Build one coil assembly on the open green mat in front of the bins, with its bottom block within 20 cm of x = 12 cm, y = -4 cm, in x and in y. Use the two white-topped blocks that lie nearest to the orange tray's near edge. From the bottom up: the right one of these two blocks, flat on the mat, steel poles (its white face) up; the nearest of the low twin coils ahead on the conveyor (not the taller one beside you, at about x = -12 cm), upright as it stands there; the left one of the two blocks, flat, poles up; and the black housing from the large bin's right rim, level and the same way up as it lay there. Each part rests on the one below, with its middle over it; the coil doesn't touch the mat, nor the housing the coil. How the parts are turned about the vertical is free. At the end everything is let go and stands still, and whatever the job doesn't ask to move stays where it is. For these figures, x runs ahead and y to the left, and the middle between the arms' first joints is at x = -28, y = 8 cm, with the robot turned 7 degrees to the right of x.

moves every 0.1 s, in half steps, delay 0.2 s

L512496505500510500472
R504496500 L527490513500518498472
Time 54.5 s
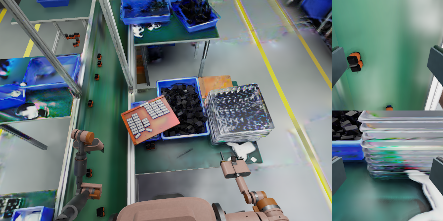C561 R591792333489538592599501511078e620764184 L384789332500600500600500509078e383769272

R504496500 L546482522500532498490
L558478528500542498500
L565476532500548500500
L569476533500552500500
L569476533502552498500
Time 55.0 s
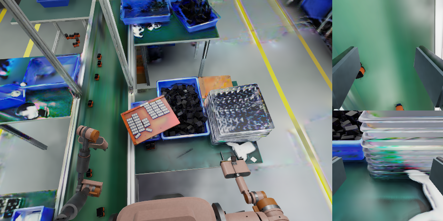C561 R591792333489538592599501511078e620764184 L393786336499600500598501483052e384766277

L567476532502552498500
L565478530500552498500
L567478532500552498500
L563480530500550500500
L562480528500550500500
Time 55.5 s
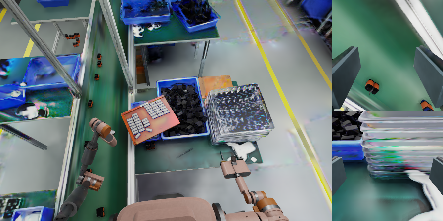C561 R591792333489538592599501511078e620764184 L410781345499600501578501438052e386758286

L577480535500552498500
L594478545500552498500e527440553
L600480546500550500500e531434553
L596482545500550500500
L592488543500552500500
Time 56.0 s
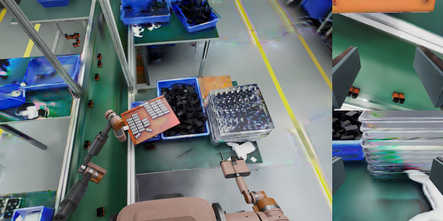C561 R591792333489538592599501511078e620764184 L429777354499600500540501409052e391746297

L591492541500552500500
L589494538500550498500e545430536
L589494538500548498500e547426535
L569500533500540500500
L554504523500532500500
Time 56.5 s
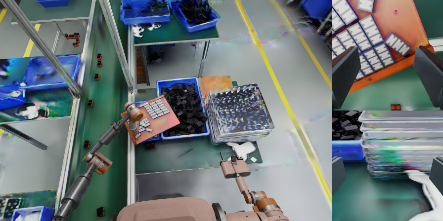C561 R591792333489538592599501511078e620764184 L452776365499600501492501400052e402731307

L535518511498518500500
L520530504
L512518501
L508504499
L506496499
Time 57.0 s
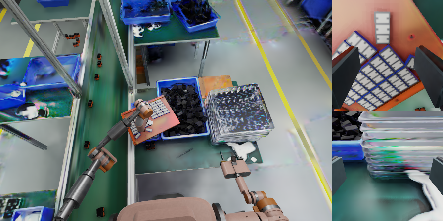C561 R591792333489538592599501511078e620764184 L461780370499600500473500404052e410724309

L506496499
L506496499
L504496498
hold
hold
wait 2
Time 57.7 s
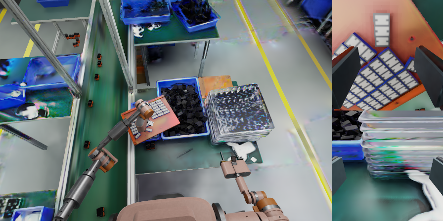C561 R591792333489538592599501511078e620764184 L461781370499600500473500404052e411725309

L510514499500500500481
L518526500500502500481
L522534500500504500494
L522540500500504500500
L516534500
L508528499
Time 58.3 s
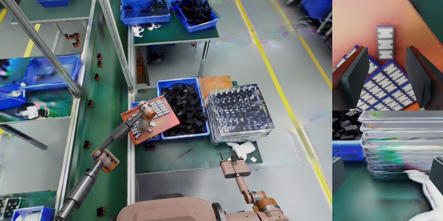C561 R591792333489538592599501511078e620764184 L465785370500600500471500404034e413726309

L502524498
L500524498
L500514500500500500476
L498504500500500500476
L500500500500500500492
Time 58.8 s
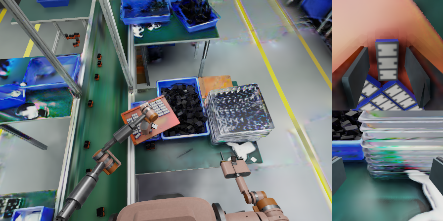C561 R591792333489538592599501511078e620764184 L467792370500600500471500404026e415728308

L500500500500500500494
L500500500500500500494
L500500500500500500494
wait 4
L500476498
L500454498
L509456491500488500490
L514470481500474500490
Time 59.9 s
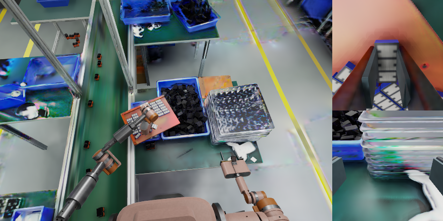C561 R591792333489538592599501511078e620764184 L467790370499600500470500404016e415728308

L521486472500460500504
L525498466502452498500
L526504462500450498490e499524490
L528506460500450500504e503518492
L528506460500450500500
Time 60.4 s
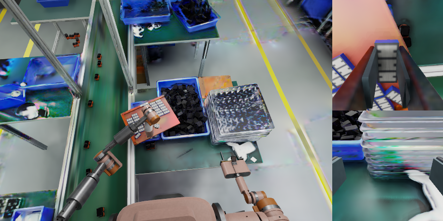C561 R591792333489538592599501511078e620764184 L471785363500600501505501400016e416730306

L528504460500450500490
L526506462500450500504
L526510462500452500500
L526514462500450498500e505518488
L525514466500450498500e503514492
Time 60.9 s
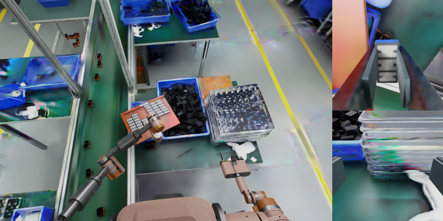C561 R591792333489538592599501511078e620764184 L478786354499600501553501415016e419737303

L521518470500450500500
L521520470500450500500
L532552455498472500500
L542582440500492500500
L537604443
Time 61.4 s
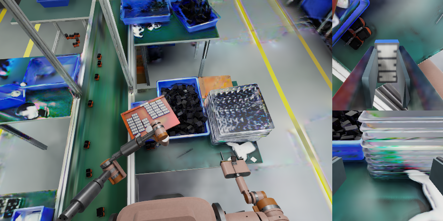C561 R591792333489538592599501511078e620764184 L484791345500600501586501449016e421743299

L531616453
L521600470
L512582479
L505562488
L501550494498500500490
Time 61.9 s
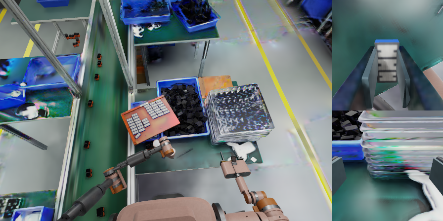C561 R591792333489538592599501511078e620764184 L492817334500600501587501450016e423753291

L500526498
L500508500500500502504
hold
L500500500500500500490
hold
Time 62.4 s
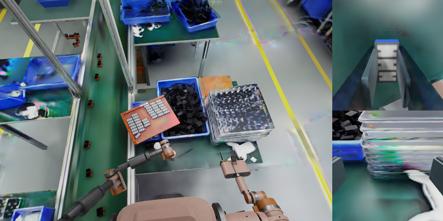C561 R591792333489538592599501511078e620764184 L493825333499600500587501450016e423754290

L500500500500500500504
L500516500
L500530500500500500490
L498532498
L498530498500500500504
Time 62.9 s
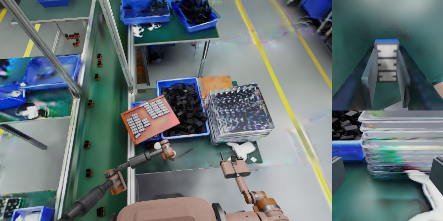C561 R591792333489538592599501511078e620764184 L493826333499600501587501450016e423754290

L498518500500500500521
L500506498500500500520
L500500500500500500506
hold
hold
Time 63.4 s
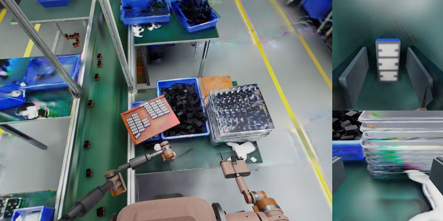C561 R591792333489538592599501511078e620764184 L492831333499600500587501450036e423755289

hold
L498478498
L496454500
L482434496500498500500
L465426493e479520486
L431436481500492498500e453544469
L401454469500484498500
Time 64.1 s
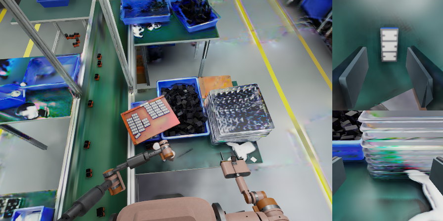C561 R591792333489538592599501511078e620764184 L490821332499600500587501450036e420755289

L383464465500484500500
L377468464500484500500
L376472468500486500500e416540452
L372474468500486500500e423538445
L374480468500484498519
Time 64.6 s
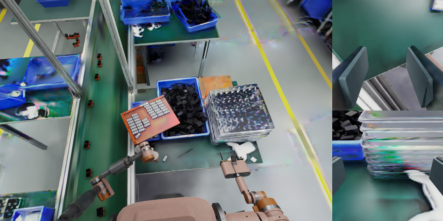C561 R591792333489538592599501511078e620764184 L463809324499600500593501462036e401765281

L372486470500482500519
L370490474500478500505
L370492476500474500500
L370498478500474500500
L369502480500474500500e428506431
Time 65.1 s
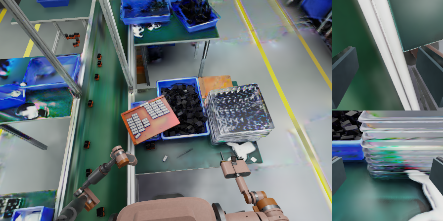C561 R591792333489538592599501511078e620764184 L430805317500600500598500478056e379771268

L367504479500474500500e433504427
L367506479500474500500
L367506479500474502500
L365506479500474502500
L367506481500476500500
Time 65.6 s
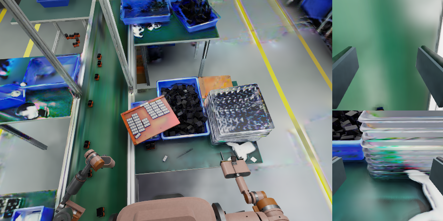C561 R591792333489538592599501511078e620764184 L396805311500600500600500502056e360771250

L367506481500474500500
L393516484500478502500e479496448
L419526486500484502500e494502457
L457536492500490500500
L484540497
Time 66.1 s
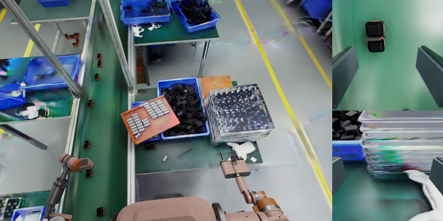C561 R591792333489538592599501511078e620764184 L366808307499600501598501521056e348767235

L496524498
L498506498
hold
hold
L500522502500502500492
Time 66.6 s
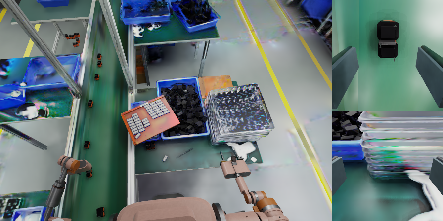C561 R591792333489538592599501511078e620764184 L362814306499600500597501524056e348768230

L502546504500504500492
L500558502
L500560500
L500552498
L502544498
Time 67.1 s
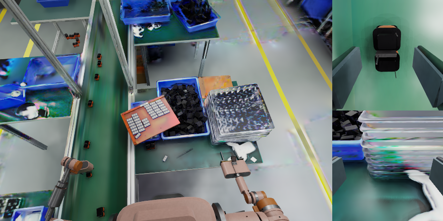C561 R591792333489538592599501511078e620764184 L362823307499600501597501522049e349769229

L500524498498502500473
L500508498498502500473
L500500500500500500491e508506499
L500500500500500500493e508506499
L500500500500500500493
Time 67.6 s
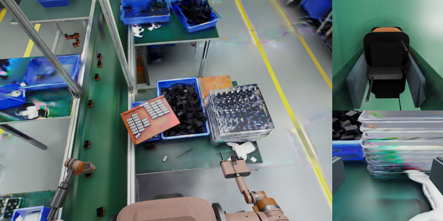C561 R591792333489538592599501511078e620764184 L362830307499600500598501522030e350770227

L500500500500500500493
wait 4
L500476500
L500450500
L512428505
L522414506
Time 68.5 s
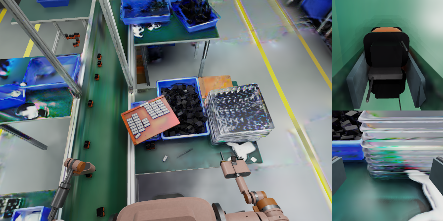C561 R591792333489538592599501511078e620764184 L362827306499600499598501521030e351771228

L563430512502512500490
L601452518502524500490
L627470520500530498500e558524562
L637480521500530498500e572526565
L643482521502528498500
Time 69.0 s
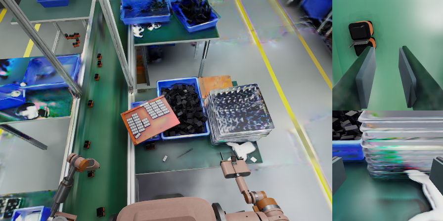C561 R591792333489538592599501511078e620764184 L377811308499600499599501511021e353771238

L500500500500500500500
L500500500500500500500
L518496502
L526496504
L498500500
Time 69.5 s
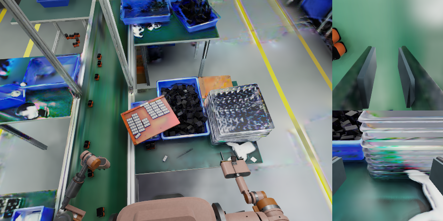C561 R591792333489538592599501511078e620764184 L393809311499600499600501500020e362774246

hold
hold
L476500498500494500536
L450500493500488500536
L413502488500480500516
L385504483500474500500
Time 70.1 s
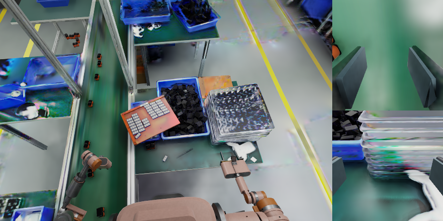C561 R591792333489538592599501511078e620764184 L392809311499600500600501501048e362774246

L381506483500472502500
L389508484500474502500e478494456
L431522489500484500500e497504466
L470538495500492500500
L492526497
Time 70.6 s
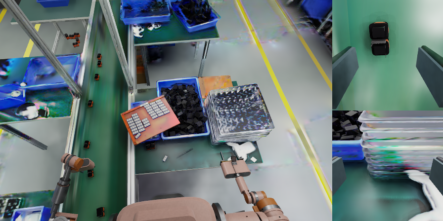C561 R591792333489538592599501511078e620764184 L366810308499600500598501522056e354771235

L498508498
hold
hold
L502520500500502500492
L506542501500502500492
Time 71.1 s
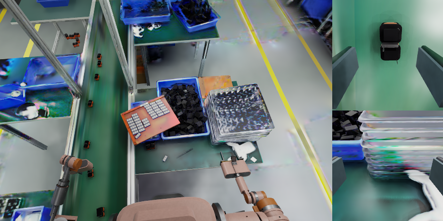C561 R591792333489538592599501511078e620764184 L363814307499600499597501524056e354772232

L506556497
L504560498
L502552498
L502542498
L500524498500500500473
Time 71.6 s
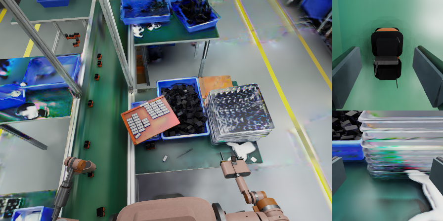C561 R591792333489538592599501511078e620764184 L364825308499600500597501523049e356773229

L500508498500500500473
L500500498500500500491
L500500500500500500493
L500500500500500500493
L500500500500500500493
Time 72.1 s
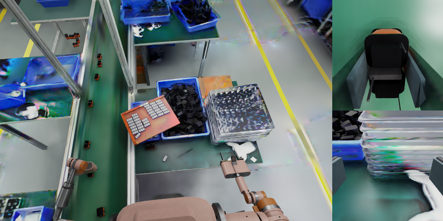C561 R591792333489538592599501511078e620764184 L364830307499600500597501523030e357774228

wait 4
L500476500
L500452500
L510428503
L520416506
L561432512502514500490
L599450515502526500490
L625470518500530498490e559518560
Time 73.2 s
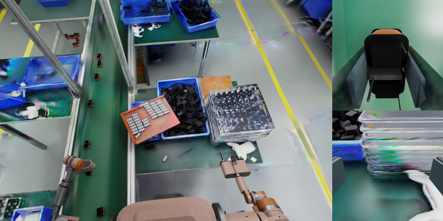C561 R591792333489538592599501511078e620764184 L368815307498600500598502522030e357773234

L635480521500530498490e572520563
L641484521500528498490
L637484521500528500490
L637484521500530500490
L637486519500530500490
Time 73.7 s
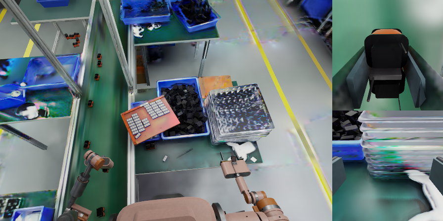C561 R591792333489538592599501511078e620764184 L400808312499600500600501497030e371776249

L637488519502530500490
L639492517500532498490
L637498517500526500490e588488550
L639502519500522500490
L641506519500518500490
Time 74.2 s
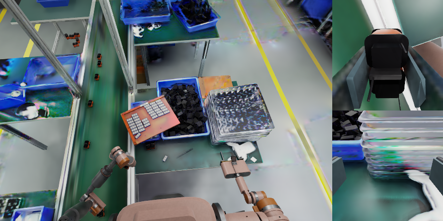C561 R591792333489538592599501511078e620764184 L435806316499600500596501471030e391775264

L639510517500516500490
L635518517500516500490
L633520517500516500490e574464541
L615526515500514500490e563464536
L597526513500514500490
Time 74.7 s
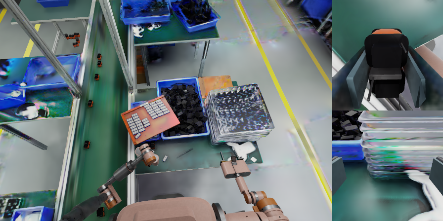C561 R591792333489538592599501511078e620764184 L470809321499600500590501456030e413770274

L558534507500506500490
L524538502
L506522499
L500508498
hold
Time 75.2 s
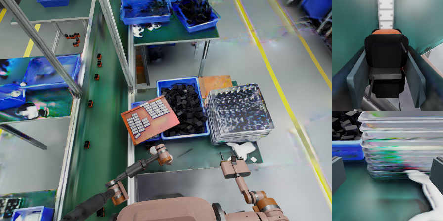C561 R591792333489538592599501511078e620764184 L487817323500600500587501450030e423765278

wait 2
L509506515
L515514528
L517520538
L520524542
L513524531
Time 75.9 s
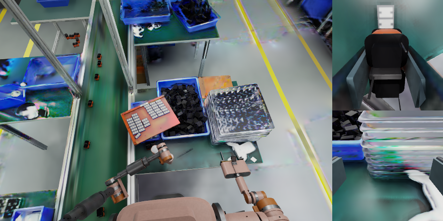C561 R591792333489538592599501511078e620764184 L490820327500600500587500450030e423762282

L506522521
L501522510
L498520502
L498512500500500500521
L500504500500500500521
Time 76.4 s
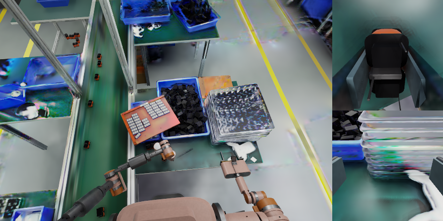C561 R591792333489538592599501511078e620764184 L492826333499600500587501450030e423755289

L500500500500500500507
hold
hold
hold
R477498508497494494478 L500486500
R456498514495488489478 L500472500
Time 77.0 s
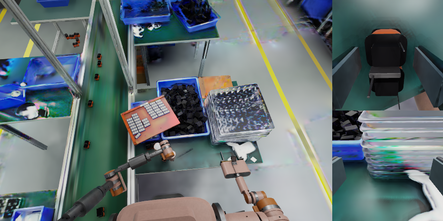C561 R591792333489538592599501511078e620765185 L492827333500600500587500450050e423755289

R423492525492478483492 L500462500
R398488535486472477500 L500458502
R385482547487468473500e469576634 L498448502
R382478557485464468500 L496442502
R406476555485462468500 L488436503
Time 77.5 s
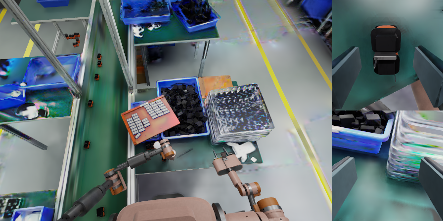C561 R575793338481550585595487529057e619773201 L492819332499600500586501450050e423754290

R433474554485460468500 L479434506
R459480550483462466500 L473430508
R469480547483462466500 L469430509e491494507
R477480548483462466500 L462434515e487492509
R479480550483462466500 L456434518
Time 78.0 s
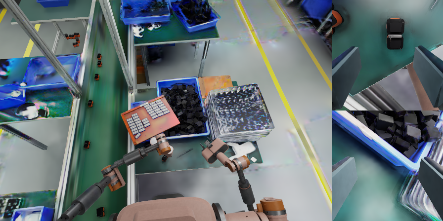C561 R556789350473570566571468563057e615783245 L488802333499600500586501450050e420750294

R483480551483462466500 L452442524502502502475
R487482551483462466500 L447450529504504504475
R491484549481464468500 L442460537505506507492
R493484552481464466500 L440466543507508509500
R497486554483462466500 L437476548507508511500
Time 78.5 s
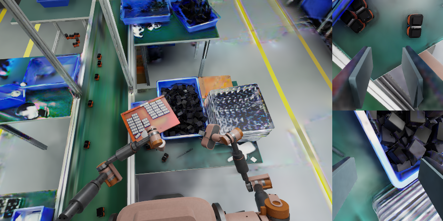C561 R552786362478588543531465588057e611773283 L475787339497600502585503448027e414746298

R499488556483462466500 L437486550507508511500
R506492561481464466500 L435492550507506509500
R510494565481464466500 L439494549505506509500
R516498566481464464500 L446496545505506509500
R518500562481464464500e442426557 L452498540505506509500
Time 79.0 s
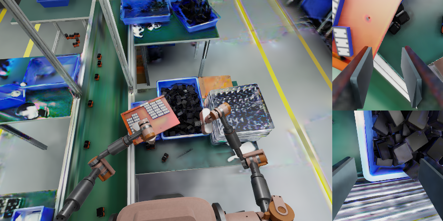C561 R552784376496598522487478597057e603755308 L460782351489599508580514441027e405740303

R517504552483470468500e440440541 L463506529503504506500
R512506543486474475500 L474512520
R509516535493486487500 L485518511502502502500e499518490
R510526527 L491522505e505524486
R505518515e482506496 L498516502
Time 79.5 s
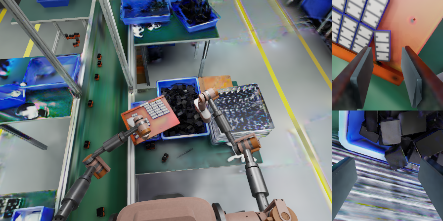C561 R556785389518598509456500590057e592738321 L450783359484598512576520439027e400737304

R502506504e484506495 L500504500
hold
hold
hold
hold
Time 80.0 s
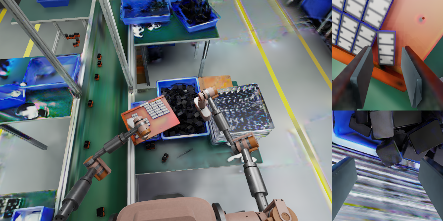C561 R558787393519598509456500590057e589737321 L449786359484598512576520438027e400740303

hold
L496510502
L492520501
L492526501500502500500
L492526501
L494524499
L498520500e507520487
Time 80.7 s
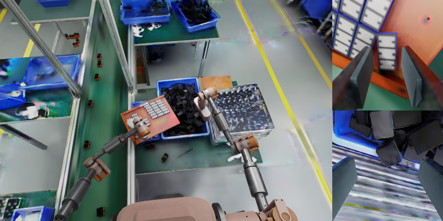C561 R558787393519598509456500590057e589737321 L448789360485598513576520438026e399741302

L507512495e513520487
L515504487
L515502485
L517502486
L511500493
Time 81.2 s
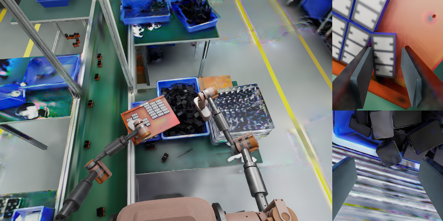C561 R558787393519598509456500590057e589737321 L448792359484598513576521438026e400745300

L504500496
hold
hold
R502504500503490494493 L500500500495500493500
R506510501507482491493 L498502500491500489500
R510520501511472487500 L498502500487500485500
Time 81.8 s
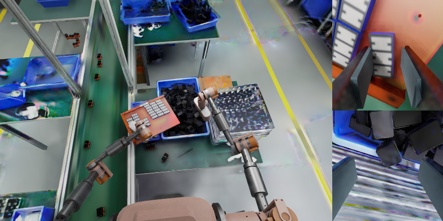C561 R558787392520598510455500589055e589738321 L450793358485598512576520438026e401745299

R514526503514462481500 L494500503486500483500
R512524503514464481500e511546469 L494500503487500485500
R510522501512468483500e507546469 L496500502491498489500
R506528501507484493500 L498500500496498496484
R506532505 L500500500500500498484e483488506
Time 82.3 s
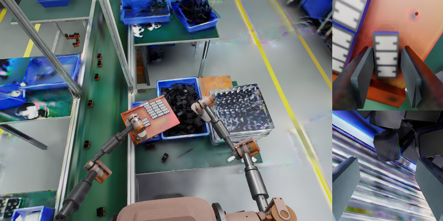C561 R560792393528592526431501572051e593746317 L450793357498600501577503436026e399745300

R506520503 L500500500500500500494e485486509
R502506500 L498500502500500502494
L500500502500500500494
hold
hold
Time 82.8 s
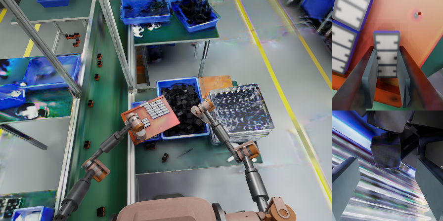C561 R561796394528591530427500569051e594750314 L450793358499600500577501436016e397743300

L500500500500500500504
hold
L498500500500500500490
R504514502500502500493 L500476498500500500504
R510528505500504500493 L502454498
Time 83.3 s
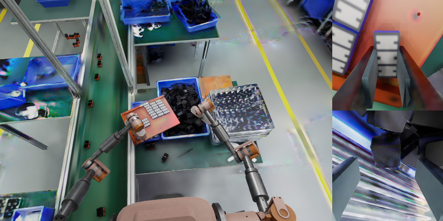C561 R561796394528591530427500569051e594750314 L450793358499600500577501436016e397743300

R510532505 L529458475500496500490
R507530507 L553472451500492500504
R505528507e485514489 L579492425500490500500
R506526505e483516486 L593508410500486500500
R502516500498500500480 L597524407500488498500e553538473
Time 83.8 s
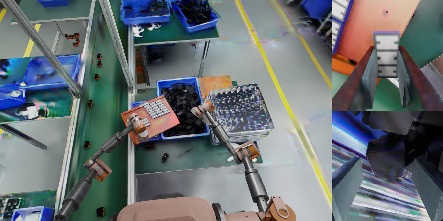C561 R563803396529591530429500570045e594751313 L456785351499600501581501441016e401743300

R500506498498500500480 L599532407500488498490e555538467
R498500500500500500492 L586554418
R500500500500500500492 L581574427500502500504
R500500500500500500492 L557576449
Re489508493 L535570467498502500490
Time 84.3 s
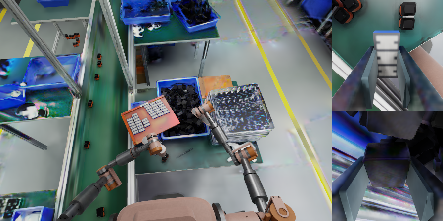C561 R564806396530591529429501570033e592753311 L480794329499600501587501450016e414753293

Re489510491 L516558483
L503548494500500500504e509528469
L500526498e510522477
L500510496500498500490
hold
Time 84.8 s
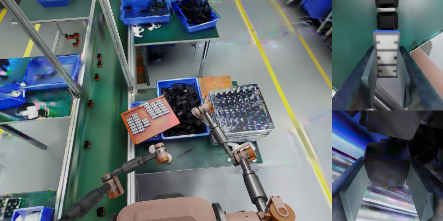C561 R563806396530591529429501570033e591754310 L486810323499600501586501449016e418760286

L500500500500500500504
hold
L502500500500500500490
R500488498 L511506515
R502474496 L519514532500500500504
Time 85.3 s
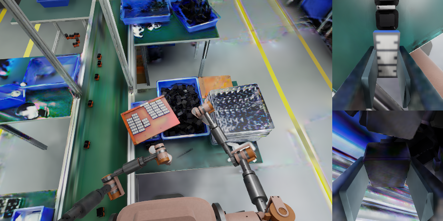C561 R564806396530591529429501570033e591754310 L487810323499600501586501449016e419760285

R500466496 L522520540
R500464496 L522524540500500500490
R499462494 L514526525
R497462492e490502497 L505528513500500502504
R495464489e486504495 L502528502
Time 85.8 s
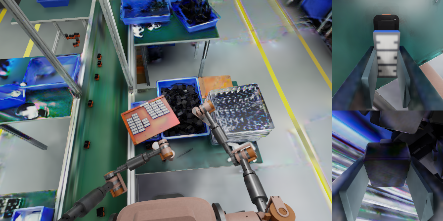C561 R564800394530591528429502570033e591753311 L491815331500600501586501450016e423756288

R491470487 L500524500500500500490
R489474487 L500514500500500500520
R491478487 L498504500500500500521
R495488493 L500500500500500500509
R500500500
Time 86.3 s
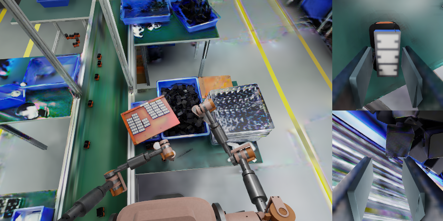C561 R562792391530591529429501570026e589753311 L492820331499600501586501450032e423755289

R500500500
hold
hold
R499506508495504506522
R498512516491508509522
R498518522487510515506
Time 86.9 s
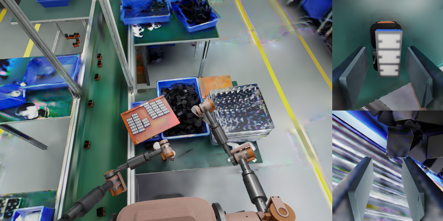C561 R562791391529591528429501570034e589752311 L492820331499600501586501450036e423755289

R500520524484512519500
R502522518491508511500
R503522512496504504500e486498499
R502514504e486504497
R498506500
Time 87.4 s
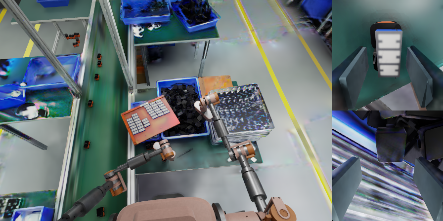C561 R562796396521596517435501576048e587747315 L492820331499600501586501450036e423755289

hold
hold
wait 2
R502514500500500500493
R504528500500500500493
R504532498
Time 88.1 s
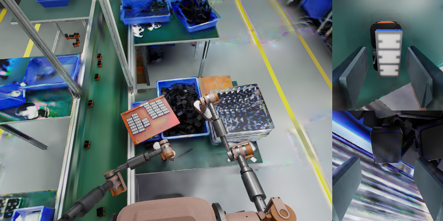C561 R562797397521596517435501576046e585747315 L492820331499600501586501450036e423755289

R502530498
R502530498
R502528500
R500516500500500500481
R500504500500500500481
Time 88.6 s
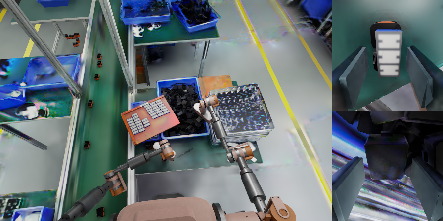C561 R562804397520596517435501576042e585749313 L492820331499600501586501450036e423755289

R500500500500500500491
R500500500500500500491
R500500500500500500491
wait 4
R500478496 L500478500
R501458494 L500458500
R499438492 L484440497
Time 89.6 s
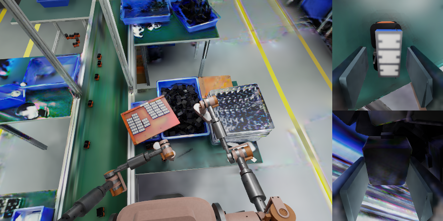C561 R563805396520596517435501576033e585750313 L492820331499600501586501449036e422755289

R499430488 L469430493
R473446467 L431444485
R449468447 L398464476e426540475
R424480429 L384470471e419546466
R412494413 L382472469
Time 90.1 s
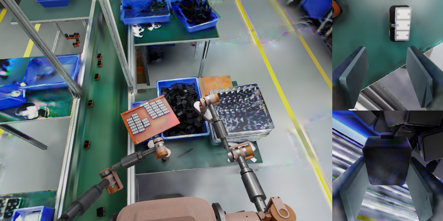C561 R559791391521596517435501576033e584749313 L482805329499600501586501449036e415756290

R406502411 L382472471
R404504413 L382472471
R402508414500490500490 L392476474e431524463
R399512416500482500490 L402478477e443522463
R397518418500478500490 L431484481
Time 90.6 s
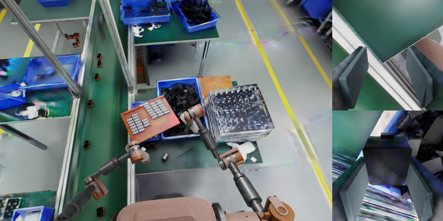C561 R536791369520596517434501575033e573756305 L452798321499600501586501449036e393763283

R397520424500474500490 L453488488
R396520426500472500490e468504479 L476494494
R396522426500472500490e471500487 L492498499
R413526438500474500490
R426528449500480500490 Le513508493
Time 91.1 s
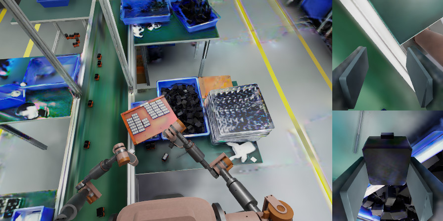C561 R510796348517596520420501560033e562760296 L438794318499600501586501449036e384766278

R459532470500490500490 Le513510491
R485538487e512502505
R496524496e517498514
R502510498
hold
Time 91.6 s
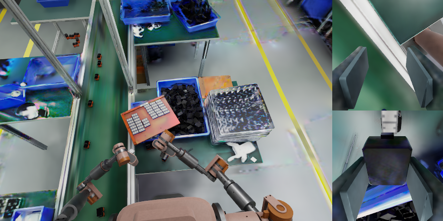C561 R497804339514597522414501550033e558761292 L438794318499600501586501449036e385767277

hold
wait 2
R487514485
R477528472
R477536472
R482538476e502502500
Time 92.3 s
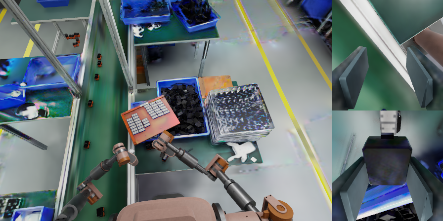C561 R496806338514596523414500550033e558761293 L438794318499600501586501449036e385767277

R491532487e511498511
R498528498
R502516502500500500522
R502506498500500500522
R500500498500500500508
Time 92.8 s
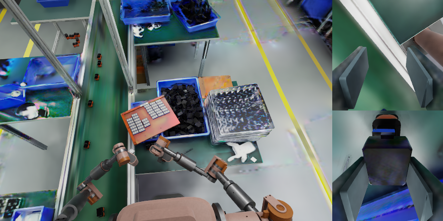C561 R492814334514596522413501550039e558762291 L438794318499600501586501449036e385767277

R500500500
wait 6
R500476500
R500452500
R502430504
R503414510e498462542
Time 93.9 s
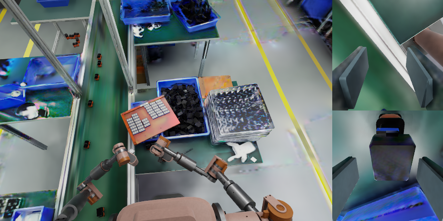C561 R493812334514596522413501550054e558761292 L438794318499600501586501449036e385767277

R505426513e500464542
R505446515
R503472510
R500492504
hold
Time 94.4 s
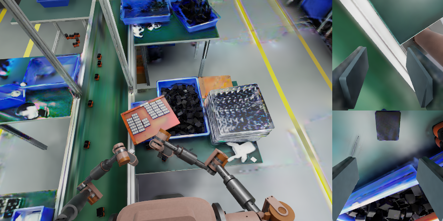C561 R494795336514596523414501550054e557754300 L438794318499600501586501449036e385767277

hold
hold
hold
hold
hold
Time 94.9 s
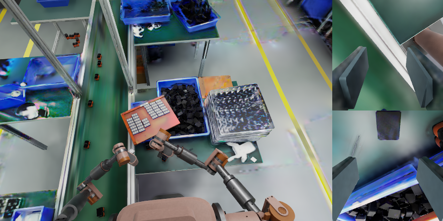C561 R494795336514596522414501550054e557754300 L438794318499600501586501449036e385767277

hold
hold
hold
hold
hold
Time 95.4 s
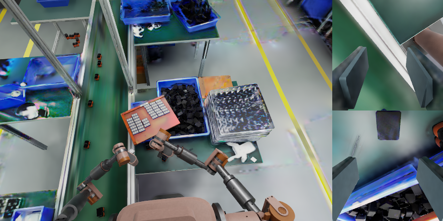C561 R494795336514596522414501550054e557754300 L438794318499600501586501449036e385767277

hold
hold
hold
hold
hold
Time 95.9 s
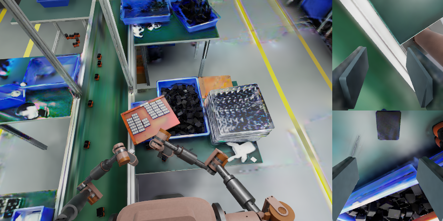C561 R494795336514596522414501550054e557754300 L438794318499600501586501449036e385767277

done
